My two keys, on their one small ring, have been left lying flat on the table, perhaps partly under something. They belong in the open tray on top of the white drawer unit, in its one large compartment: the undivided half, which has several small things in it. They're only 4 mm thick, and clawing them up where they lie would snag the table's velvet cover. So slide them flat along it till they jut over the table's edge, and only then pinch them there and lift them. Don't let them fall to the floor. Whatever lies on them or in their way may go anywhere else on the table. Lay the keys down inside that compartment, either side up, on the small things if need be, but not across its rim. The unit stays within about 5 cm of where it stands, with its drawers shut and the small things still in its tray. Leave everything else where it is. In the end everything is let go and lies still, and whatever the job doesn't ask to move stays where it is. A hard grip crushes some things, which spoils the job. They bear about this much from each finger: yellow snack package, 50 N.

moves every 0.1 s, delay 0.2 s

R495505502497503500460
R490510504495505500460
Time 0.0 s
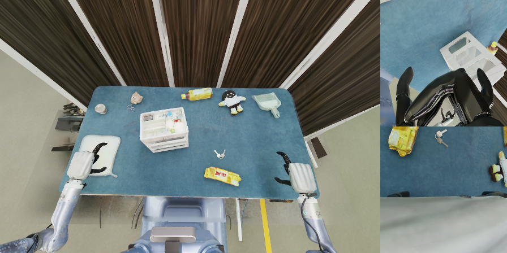C567 R601663271459581542503455589105e612589196 L406667282558574535509452587104e375597206

R478519508490511503460
R471527511485516503460
R460535513481519508460
R460539514480522510477
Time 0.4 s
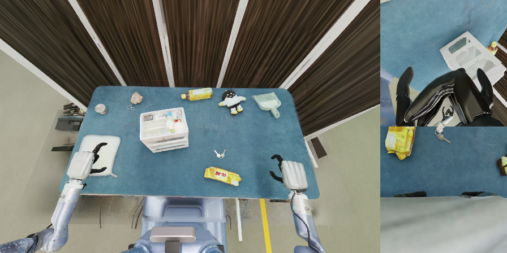C567 R596669273465586537513465593040e611591199 L406667282558574535509452587104e375597206

R455542514480523512492
R452542515481523513500
R449542515482522514500
R449541515483521514500
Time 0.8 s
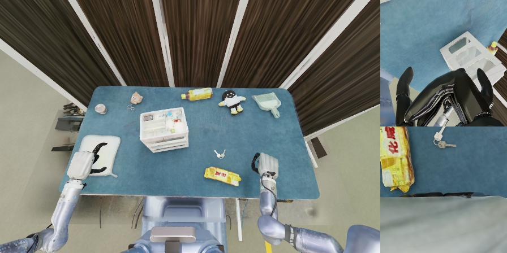C567 R580685279464590523543494590000e605605214 L406667282558574535509452587104e375597206

R452537514486518513500
R455534513489516513500
R468524509492511509500
R477516506495507506500
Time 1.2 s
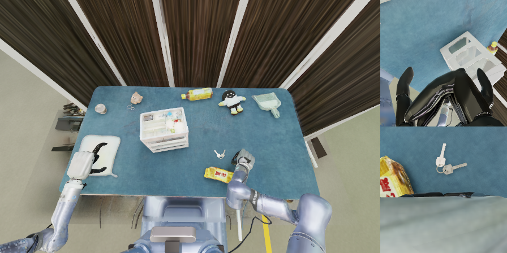C567 R561700285453587516565522573000e589620230 L406667282558574535509452587104e375597206

R489507503498503503500
R495502501
hold
hold
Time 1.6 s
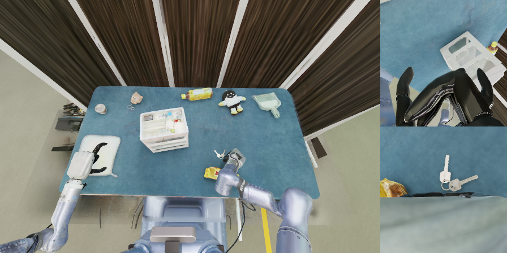C567 R554706287448584515569531566000e581624234 L406667282558574535509452587104e375597206

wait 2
R496504505
R492508509
R489510507
R491509502
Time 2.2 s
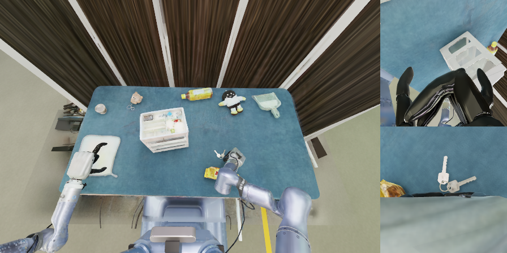C567 R553707289448584515569531565000e580625235 L406667282558574535509452587104e375597206

R494508499
R495507498
R495506497
R495506497
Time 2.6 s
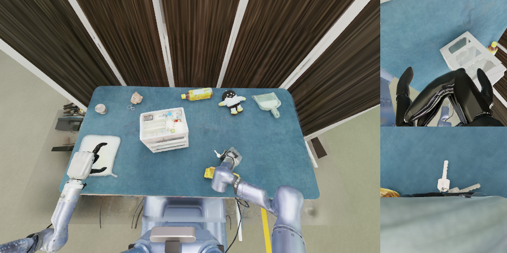C567 R551710290448584515569531565000e577626236 L406667282558574535509452587104e375597206

R497504498
R499502500
hold
hold
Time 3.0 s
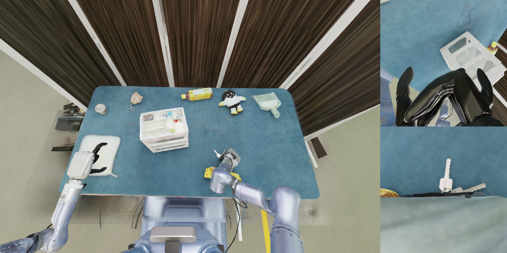C567 R550712289448584515569531565000e576627235 L406667282558574535509452587104e375597206

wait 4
R498502499
R498503498
R498502498
R498502497
R498502497
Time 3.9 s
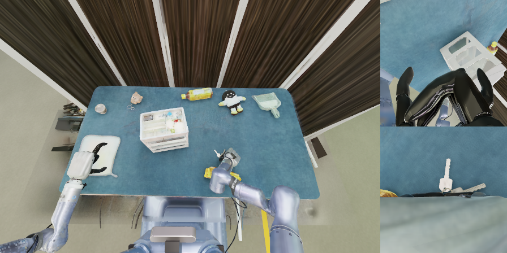C567 R550712289449584515569530566000e576628235 L406667282558574535509452587104e375597206

R498502497
R498502497
R498502497
R498502497
R498502497
R498502497
R498502497
R498502497
R498502497
R498502497
R497502498
R496502499499498501500
R492502499499495501500
R488502499499493501500
R484502498499491501500
R480502498499488501500
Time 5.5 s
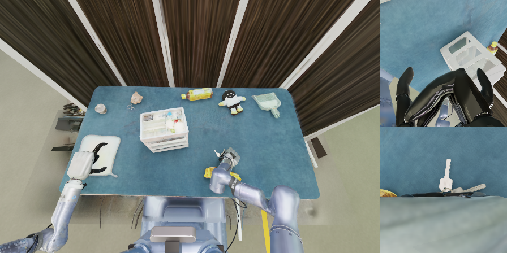C567 R549712290449585514567530568000e576627236 L406667282558574535509452587104e375597206

R478502497499486501500e501492506
R478502496499485502500e502491507
R500500500500500500500
R500500500500500500500
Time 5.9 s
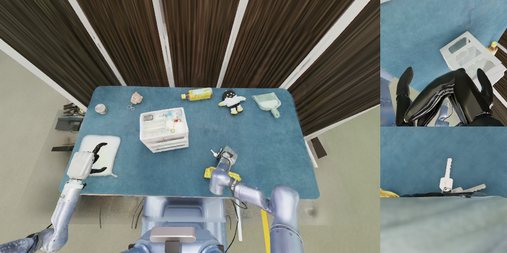C567 R545712290448585508559529575000e576627236 L406667282558574535509452587104e375597206

R505501499
R497500499
hold
hold
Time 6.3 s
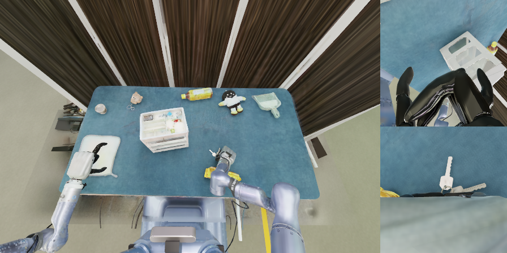C567 R544712290448585507557529577000e576625238 L406667282558574535509452587104e375597206

hold
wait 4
R501497502499499500500
R501494504499498501500
R500497505
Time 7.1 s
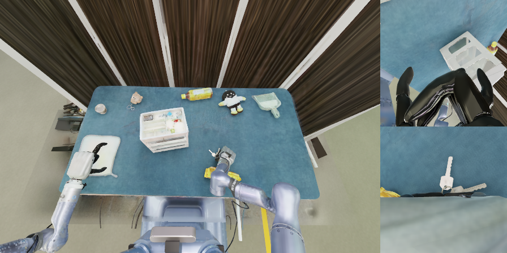C567 R544712290448585506556530577000e576625238 L406667282558574535509452587104e375597206

R499501505500498502500
R499504502
R500504501
R499503500500499499500
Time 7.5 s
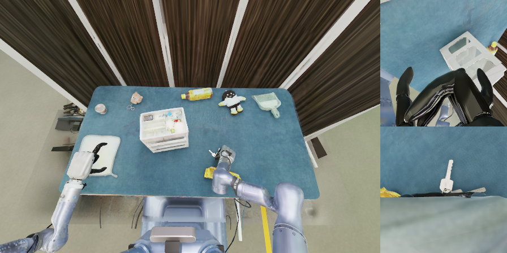C567 R543712291445584503553532578000e577623238 L406667282558574535509452587104e375597206

R497502499
R493502498500496500500
R489502497500494500500
R485502496499491501500
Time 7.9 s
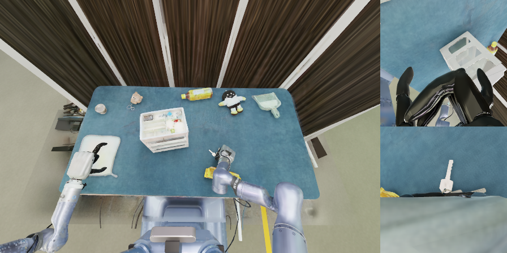C567 R543712291447584502552531580000e577623238 L406667282558574535509452587104e375597206

R482502495499490501500
R480502494499489501500
R480502493499489501500
R480502493499488502500
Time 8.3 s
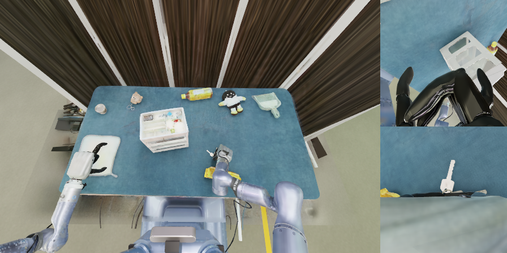C567 R539712291447585497544530585000e577623239 L406667282558574535509452587104e375597206

R481502493499487501500
R481502492499487501500
R481502492499488501500
R482502492499488501500
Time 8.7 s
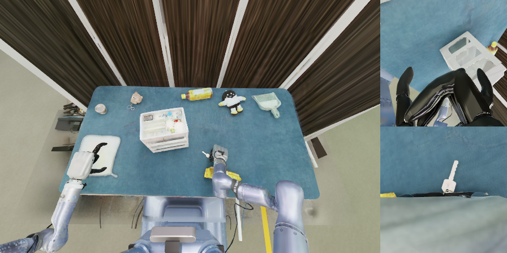C567 R533712290448585488530531591000e578621239 L406667282558574535509452587104e375597206

R482502491499487501500
R482502490499487501500
R483502490499487501500
R483502489499487501500
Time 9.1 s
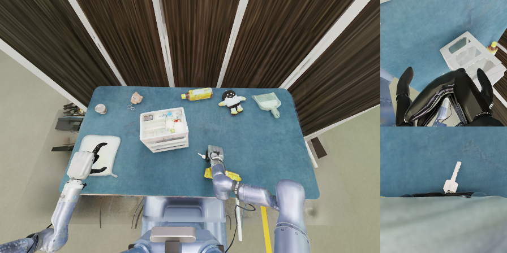C567 R528712288451585480514530594000e578620240 L406667282558574535509452587104e375597206

R483502489499487501500
R483502489499487501500
R484502489499487500500
R484502488499487500500
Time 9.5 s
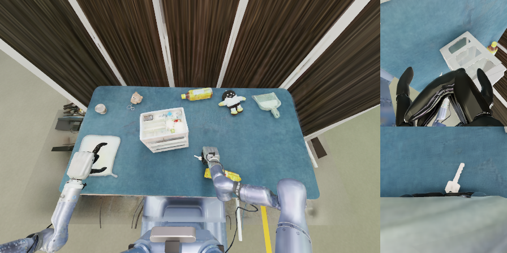C567 R522712285455585472498530595000e579618241 L406667282558574535509452587104e375597206

R484502487499487501500
R485502487499487501500
R486502487499487500500
R486502486498487500500
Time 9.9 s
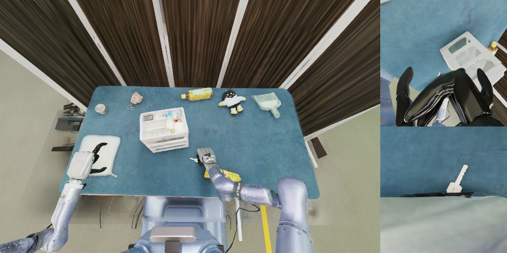C567 R517712282460585465482530594000e579616242 L406667282558574535509452587104e375597206

R486502486498487500500
R487502486499487501500
R488502486499488501500
R489502487499488500500
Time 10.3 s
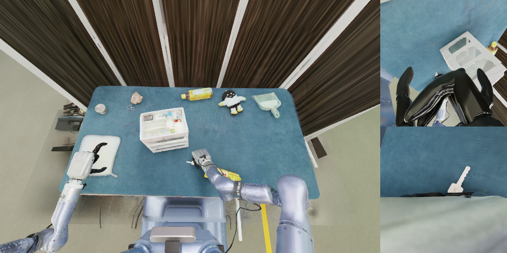C567 R512712278467584458466531589000e578614243 L406667282558574535509452587104e375597206

R489502487499488499500
R491502488499490500500
R493502490500492500500
R497497496500496500500
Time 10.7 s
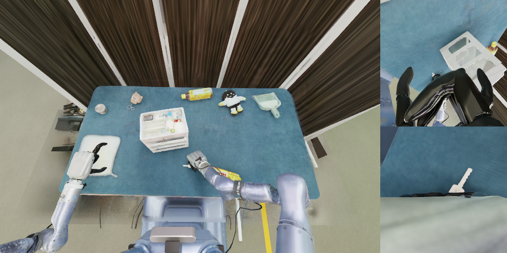C567 R508712274474584453452531582000e578613245 L406667282558574535509452587104e375597206

R500492501
R500491506499508502500e498493504
R500493510499516503500e498502500
R501494510499524504500
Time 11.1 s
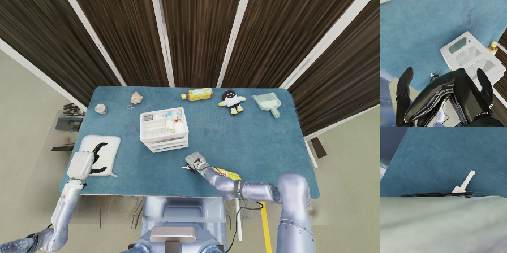C567 R507710272474583451450532580000e578612245 L406667282558574535509452587104e375597206

R500493510499531507500
R501492510499534507500
R500492510500534507500
R500492511501533507500
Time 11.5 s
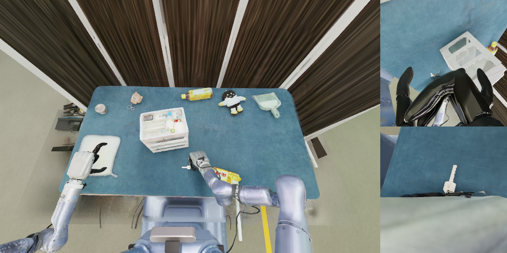C567 R507708276452580463480531593000e577617243 L406667282558574535509452587104e375597206

R501492511502532507500
R501494508502518504500
R500498504501505500500e493500503
R501498504e497496505
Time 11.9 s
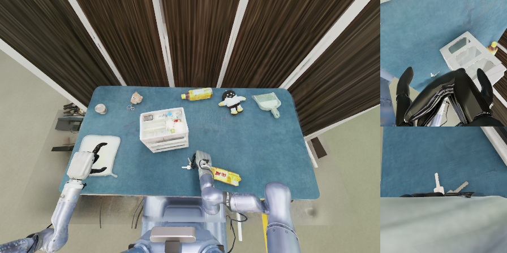C567 R507705280434574488518531594000e572627238 L406667282558574535509452587104e375597206

R501499503
R502499502
R501499502
R500499502
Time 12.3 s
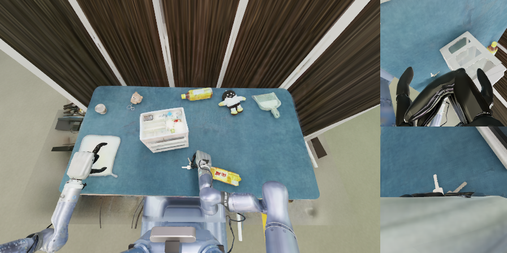C567 R507705280434574490520530593000e571627239 L406667282558574535509452587104e375597206

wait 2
R500498503501506501500
R501496505501511503500
R499498502500508502500
Re496499503
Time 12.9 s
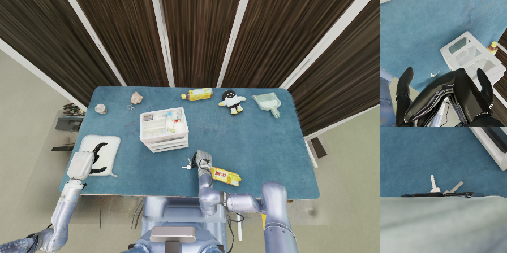C567 R507704282433574495525529592000e570628239 L406667282558574535509452587104e375597206

Re498497503
hold
hold
hold
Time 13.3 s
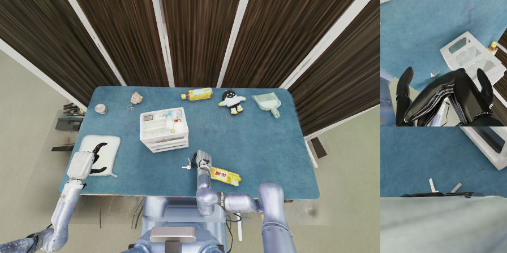C567 R507704282431573498529530591000e568629239 L406667282558574535509452587104e375597206

R499504496498500496500
R498509493496500492500
R492513487494499489500
R491516484493500486500e457497513
R491514486495500491500e466495511
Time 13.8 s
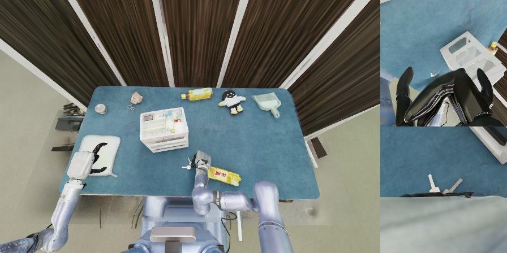C567 R507706280438578495531530590000e563629240 L406667282558574535509452587104e375597206

R493510489498499497500
R497509492
R496507493e491496504
R497504497e492494505
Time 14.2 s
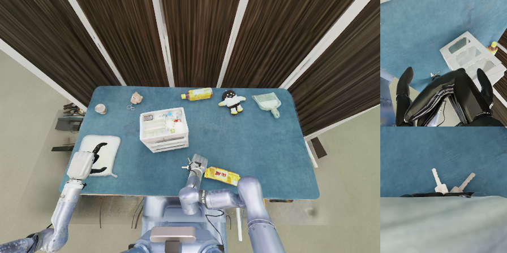C567 R505711276447584491535532588000e553628243 L406667282558574535509452587104e375597206

R498503497
R498502497
R498502497
R498502497
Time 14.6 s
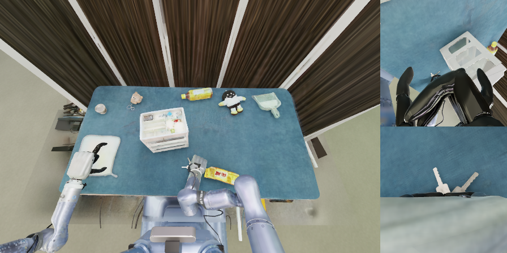C567 R505712276447584492535531589000e551627244 L406667282558574535509452587104e375597206

R498502497
R498502497
R498502497
R498502497
R498502497
R498502497
R498502497
R498502497
R497502496 L500500500500500500460
R496502496499498500500 L500500500500500500460
R494502495499495500500 L500500500500500500460
R492502493499493500500e496490508 L500500500500500500460
R489502490499490501500e495487510 L500500500500500500460
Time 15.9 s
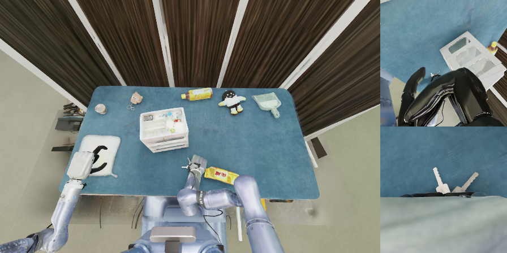C567 R505712276447585491534530589000e550627245 L406667282558574535509452587056e375597206

R488502487498488501500 L500500500500500500479
R488502486498487501500
R487502485499485500500
R487502484499483500500
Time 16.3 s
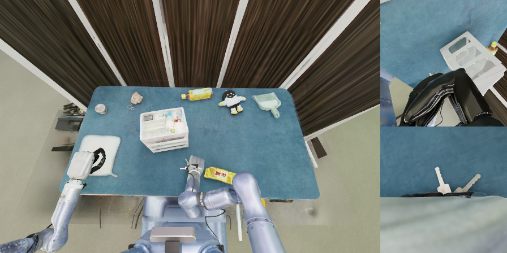C567 R502712274449584485522530593000e550623247 L406667282558574535509452587000e375597206

R488502484498481501500e500486508
R489502484498480501500e502484509
R490502483499480500500
R491502483499480500500
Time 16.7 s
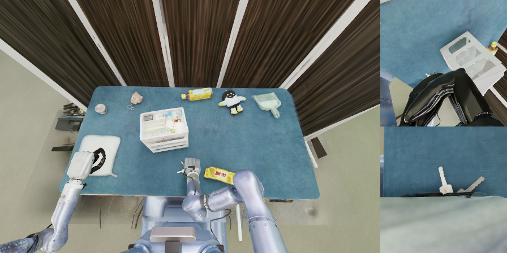C567 R498712269454584473500530595000e551619249 L406667282558574535509452587000e375597206

R493502483498480500500
R495502483498481500500
R496502482498481500500
R497502483498481500500
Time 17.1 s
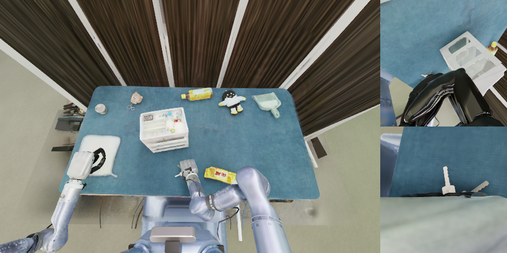C567 R495712265463585462475530592000e553614252 L406667282558574535509452587000e375597206

R499502483498482500500
R500502482498482500500
R501502482499482500500
R502502483499482500500
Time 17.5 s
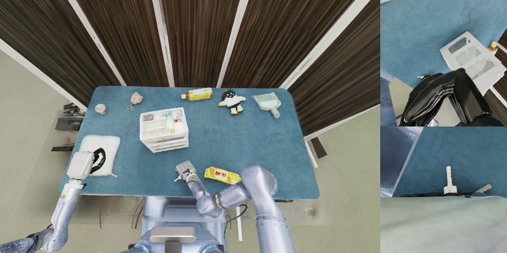C567 R494712261474585454453530583000e556610253 L406667282558574535509452587000e375597206

R503502483498483500500
R504502483498483499500
R506502484499482499500
R507502484499481499500
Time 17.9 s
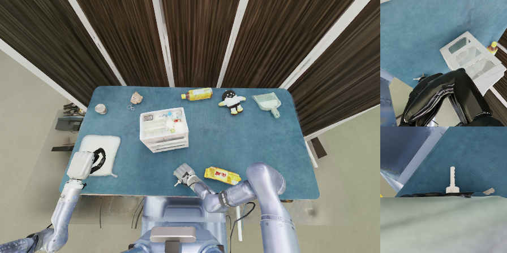C567 R494712255485584448434531569000e560607254 L406667282558574535509452587000e375597206

R508502484499482500500
R508502483499482500500
R509502483499482499500
R509502484499483499500 L507503498498504500500
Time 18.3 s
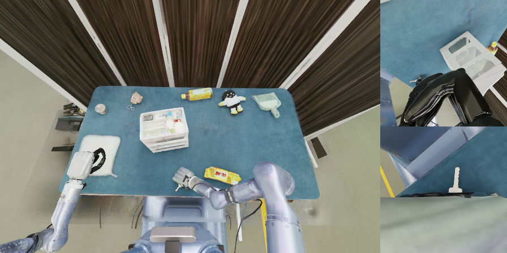C567 R496712250499585447419530550000e564604254 L406667282558574535509452587000e375597206

R510502484499484499500 L514506495497508500500
R509502487499488499500 L528512490493516500500
R507502490498492499500 L538517486490522500500
R503497495499496499500 L548521483487528502500
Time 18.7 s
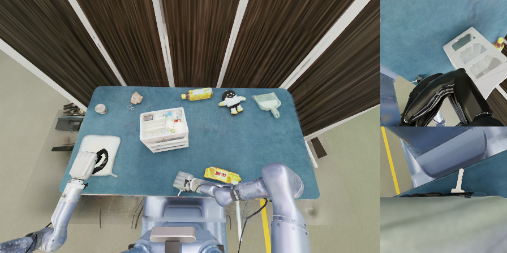C567 R499712246511585448410531531000e568603252 L411669280560575527516455588000e375596208

R500491499 L553524481486532504500
R507485503500503501500 L555525480486535505500
R516483506500507502500 L553525480486535507500
R532477508501512503500 L549524481487535509500
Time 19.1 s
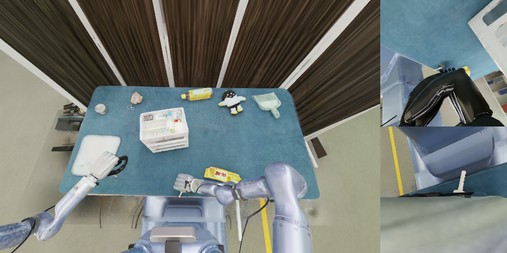C567 R500710244514584448409531526000e571601252 L430677273562577488551471581000e378591220

R540470511502515504500 L546523482488535509500
R549469514503518505500 L547523482490535510500
R551470514504519505500 L550524481491535511500
R555476512504521504500e549482441 L555524480492534511500
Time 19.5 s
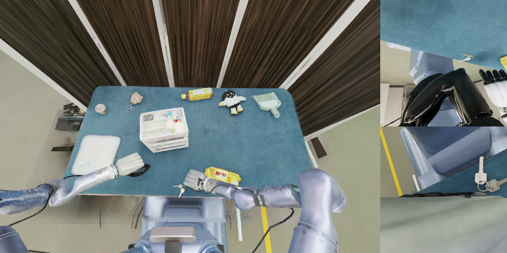C567 R513700248501586448413526543000e587594243 L450687265538577448586492551000e391588240

R555479513505523505500e539486437 L557525481494533512500
R557483514507521504500 L559524480496531511500
R558486514507520503500 L560524480497531511500
R556487514506516501500 L556523481497528511500
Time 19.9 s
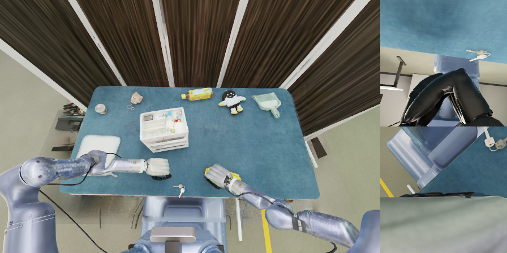C567 R534690254478587456430517569000e606588220 L472696258498573432599510507000e416590256

R553485514505513500500 L552521482499526510500
R538487510504508500500 L537516485499519507500
R526492506503505499500 L525511489499514504500
R511496502 L509507495500507502500
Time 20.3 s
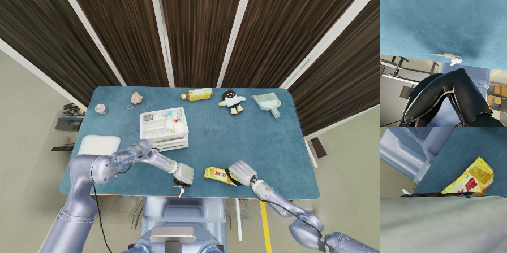C567 R557683260466589469448510585000e610581204 L495704251462567437592524470000e448597259

R504499500 L503502497
hold
hold
hold
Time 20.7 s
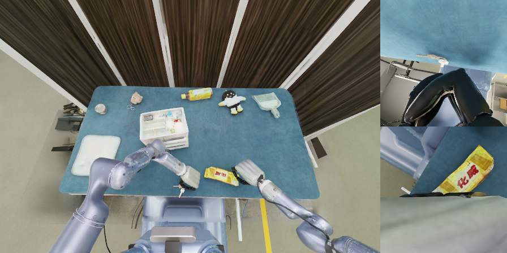C567 R560682260466590471450509586000e610579203 L498706249457566439590526465000e455600257

L497502499504503499500
L494504497508505499500
L492504495512506497500
L491504495515508496500
L491505495509504498500
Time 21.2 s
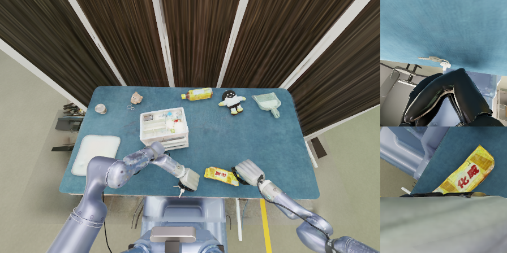C567 R560682260466590471450509586000e610579203 L496707248455572448588527461000e454598258

L493505498504501499500
L495506502
L496506501
L497507502
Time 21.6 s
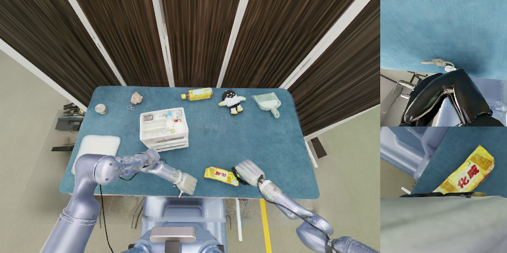C567 R560682260466590471450509586000e610579203 L492710247454579460586529459000e449594260

L496507500
L498504500
L498502499
L498502499
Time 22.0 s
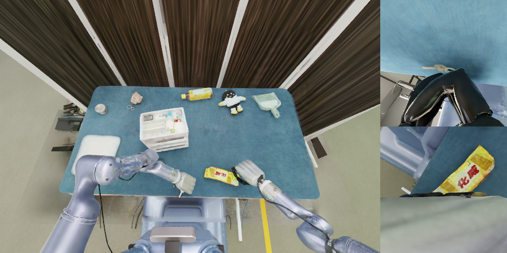C567 R560682260466590471450509586000e610579203 L491712248454579460587529459000e448596259

L498502499
L499502499
L499502499
L499502499
L499501499
L499501499
L499501500
L499501499
L499501499
L499501499
L498503500
L497504500
L497504500
L497503500
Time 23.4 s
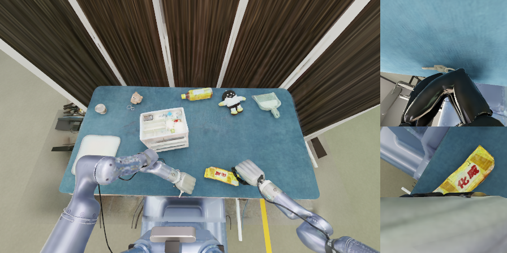C567 R560682260466590471450509586000e610579203 L491712248455580460587528459000e448596259

L497503500
L497503500
L497503500
L497503500
L497503500
L497503500
L497503500
L497503500
L497503500
L497503500
L497503500
L497503500
L498502501
L497502500500499501500
L495502499500498501500
L493502498500495501500
L490502497500494501500
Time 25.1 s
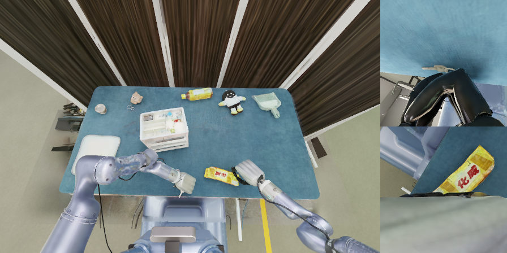C567 R560682260466590471450509586000e610579203 L491712248455580459587528460000e447597260

L489502497500494501500
L489502498501494502500
L489502498501494502500
L489503498500493501500
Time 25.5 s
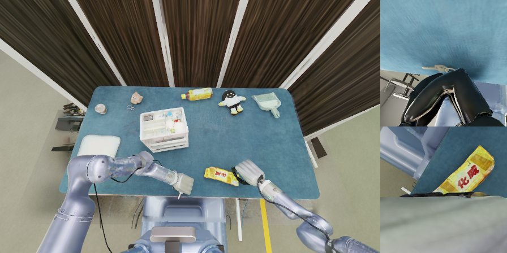C567 R560682260466590471450509586000e610579203 L489712246459579455590527466000e442596260

L489503498500493501500
L488502498501493502500
L488502498501493502500
L488503498500492502500
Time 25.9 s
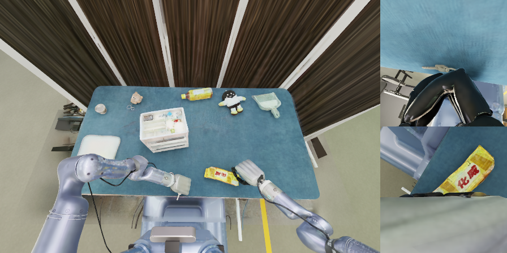C567 R560682260466590471450509586000e610579203 L487712244463580452593527473000e436596260

L488503499500492502500
L487502499500492502500
L487502498500492502500
L487503498500492502500
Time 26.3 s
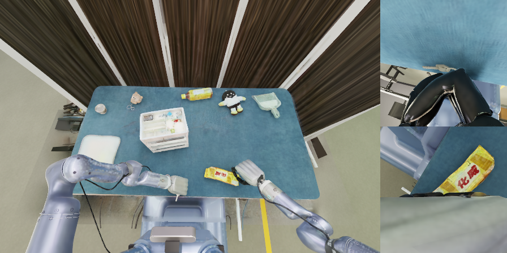C567 R560682260466590471450509586000e610579203 L484712243468580449595527482000e427598259

L489503499500492502500
L489502499500493502500
L492497502500496501500
L497491505500499499500
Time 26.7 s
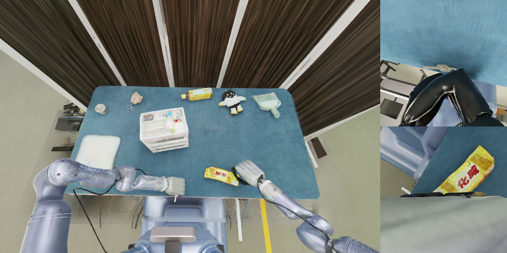C567 R560682260466590471450509586000e610579203 L482712241473580446596527492000e418600257

L499489510501502494500
L499489511500504490500
L496495509500503494500
L499497505
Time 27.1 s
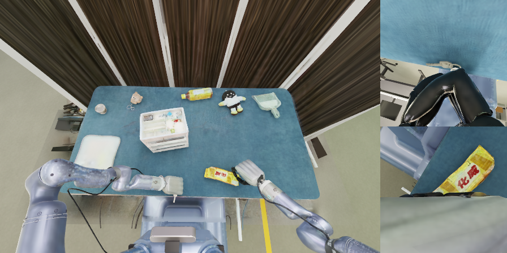C567 R560682260466590471450509586000e610579203 L480709243476581446597523491000e416598256

L502498501
L501499501
L501499501
L501499501
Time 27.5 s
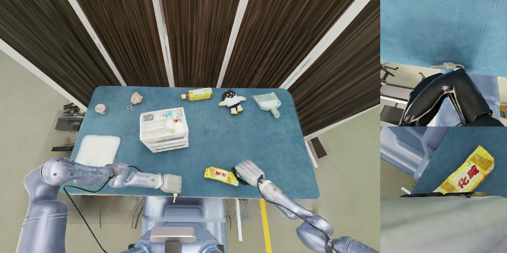C567 R560682260466590471450509586000e610579203 L479708245477582447597520489000e417597257

hold
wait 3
L503500494500501497523
L506501488500503493523
L510503477500505488516
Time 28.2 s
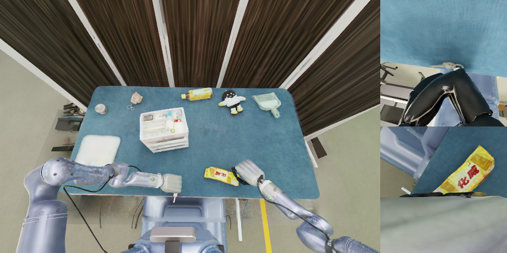C567 R560682260466590471450509586000e610579203 L479708244478582447598519489002e417598257

L512505471500506484500
L509507475499505487500
L506509484499503492500
L504510494500502497500
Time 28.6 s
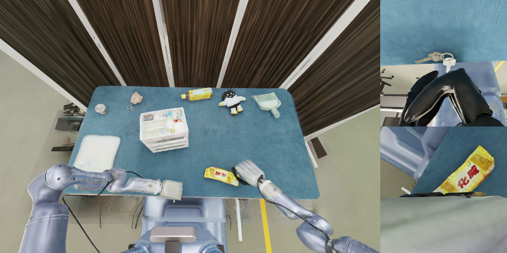C567 R560682260466590471450509586000e610579203 L483709236489584447599503483017e414605254

L502511497
L501506498
L500502497
hold
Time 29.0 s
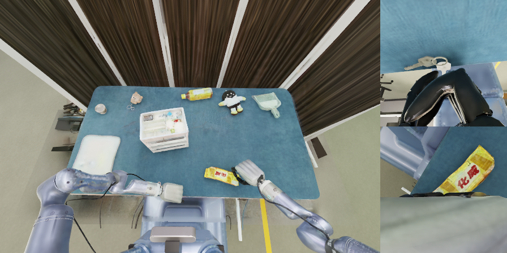C567 R560682260466590471450509586000e610579203 L484713234491585447598498481017e415611252

hold
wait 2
L501500499500500500480
L501500499500500500480
hold
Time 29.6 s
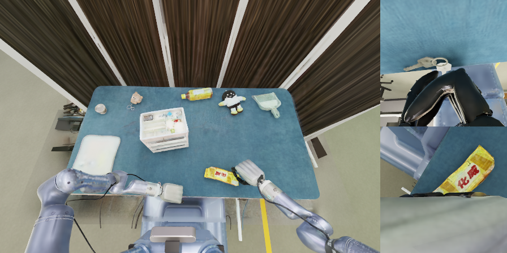C567 R560682260466590471450509586000e610579203 L484713234491584447598498481013e415611252

hold
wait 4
L500493501
L500486500
L500483506499497500500
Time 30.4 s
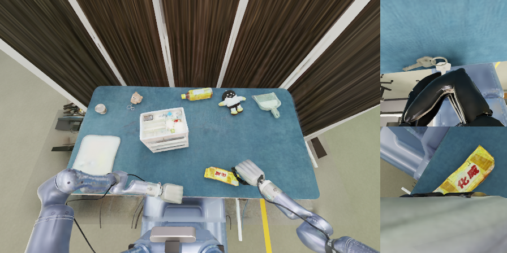C567 R560682260466590471450509586000e610579203 L484713233491584447598498481005e414611252

L500484510498495500500
L501478519494489500500
L502471524491484500500
L503466529491482500500
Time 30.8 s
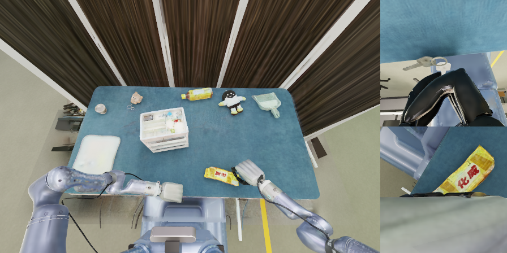C567 R560682260466590471450509586000e610579203 L485706235494583444599497486005e412606253

L503465528491483500500
L502473523494488500500
L500481517497493500500
L500490508498496500500
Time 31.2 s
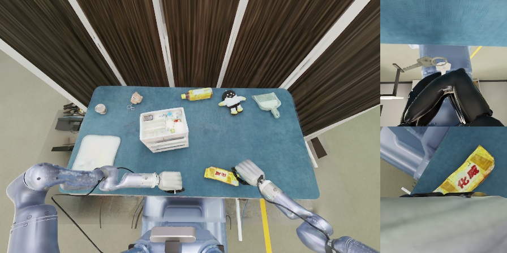C567 R560682260466590471450509586000e610579203 L486694245508575435600497509005e408597253

L500496504
hold
hold
hold
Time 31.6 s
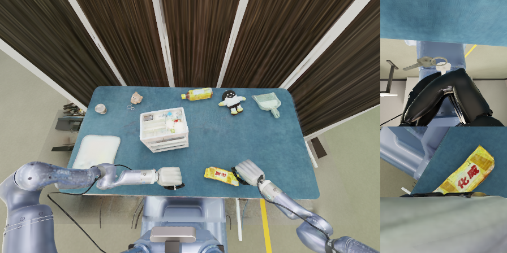C567 R560682260466590471450509586000e610579203 L486690248512574434599497514005e407593253

L500492506500496500500
L501485512500493500500
L503471524502487500500
L504461533503481501500
L505452539502476501500
L504450540501474501500
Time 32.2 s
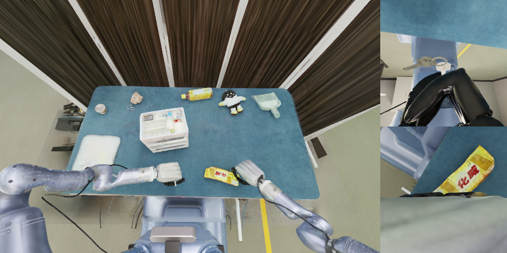C567 R560682260466590471450509586000e610579203 L488682255520575437596497527005e403588251

L504448540500472500500
L505446545501469501500e536438511
L502444553502465503500e550432510
L499445556503463505500e558434503
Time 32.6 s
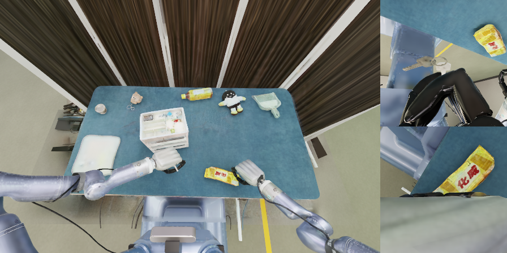C567 R560682260466590471450509586000e610579203 L490664270538577449583496556005e401576247

L497452556503461506500e564443499
L497458555503461505500e567454495
L498472559503461505500e570472498
L499484565503461505500
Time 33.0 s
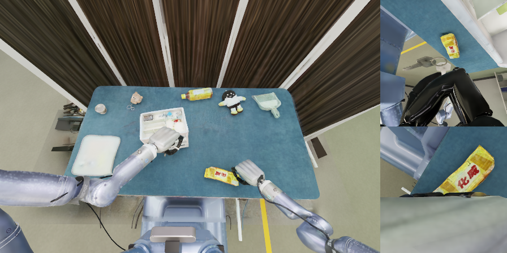C567 R560682260466590471450509586000e610579203 L491647289554579471549498587005e420556250

L503502560501467504500
L505514554500473504500
L503517540499481503500
L503515528499488501500
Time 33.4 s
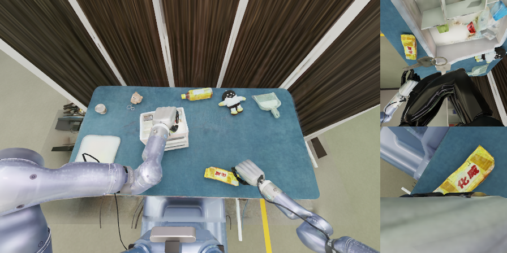C567 R560682260466590471450509586000e610579203 L490643314556583502501497600005e444553251

L501525515500494501500
L501536506
L500535500
L499524500
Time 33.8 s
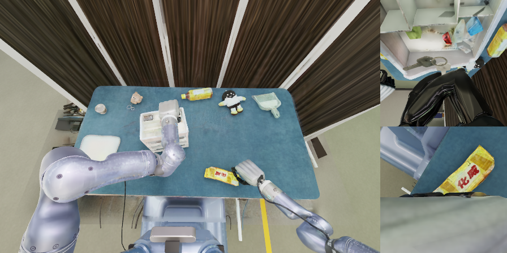C567 R560682260466590471450509586000e610579203 L491653325553584510485498599005e455564254

L500511501
L500504501e498506503
L500499502
hold
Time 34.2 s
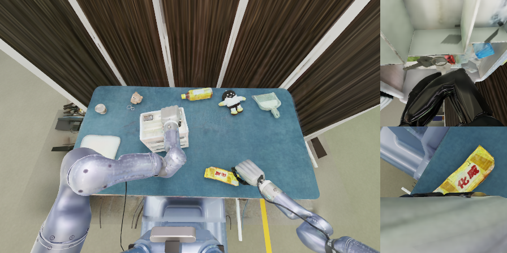C567 R560682260466590471450509586000e610579203 L491659324553584509485498599005e457569255

hold
hold
hold
L500500500500500501525
L500500500500500500525
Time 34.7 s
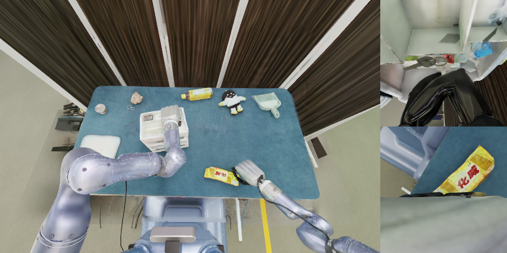C567 R560682260466590471450509586000e610579203 L491659325553584510485498599005e457570256

L500500500500500500515
hold
hold
hold
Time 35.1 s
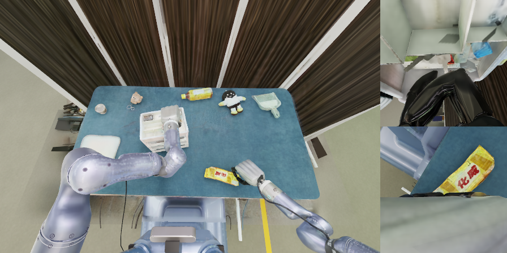C567 R560682260466590471450509586000e610579203 L491659325553585510486498599019e456570256

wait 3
L500491500
L500482500
L498471499
L495465497500502500500
L481469490500507500500
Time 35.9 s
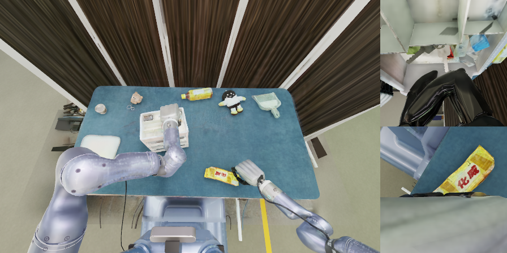C567 R560682260466590471450509586000e610579203 L491655324553584510485498599019e454566255

L469477483500511500500
L457484477500513500500
L454483476501515500500
L463487481500511500500
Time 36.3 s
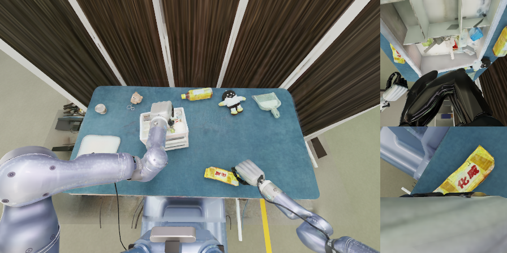C567 R560682260466590471450509586000e610579203 L483644319554584503497498600020e442555252

L474491487500507500500
L490495494500504499500e480497493
L496499498
hold
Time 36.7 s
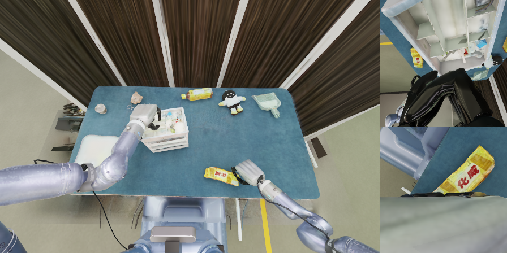C567 R560682260466590471450509586000e610579203 L469640312554584496511498599020e425548246

hold
hold
hold
hold
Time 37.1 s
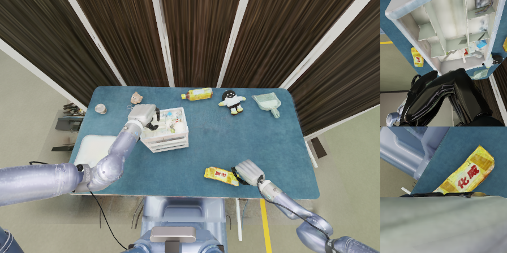C567 R560682260466590471450509586000e610579203 L469640312554584496511498599020e423548246

hold
hold
hold
hold
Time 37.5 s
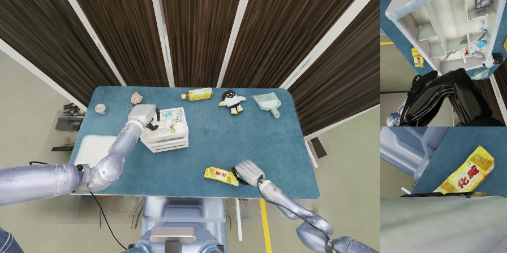C567 R560682260466590471450509586000e610579203 L469640312554584496511498599020e423548246

hold
hold
hold
hold
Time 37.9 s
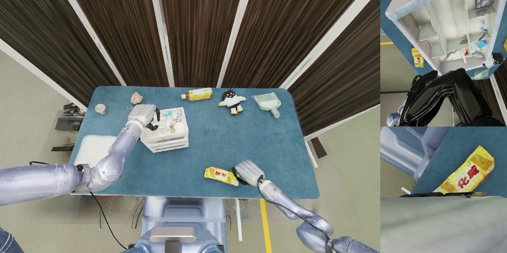C567 R560682260466590471450509586000e610579203 L469640312554584496511498599020e423548246

done
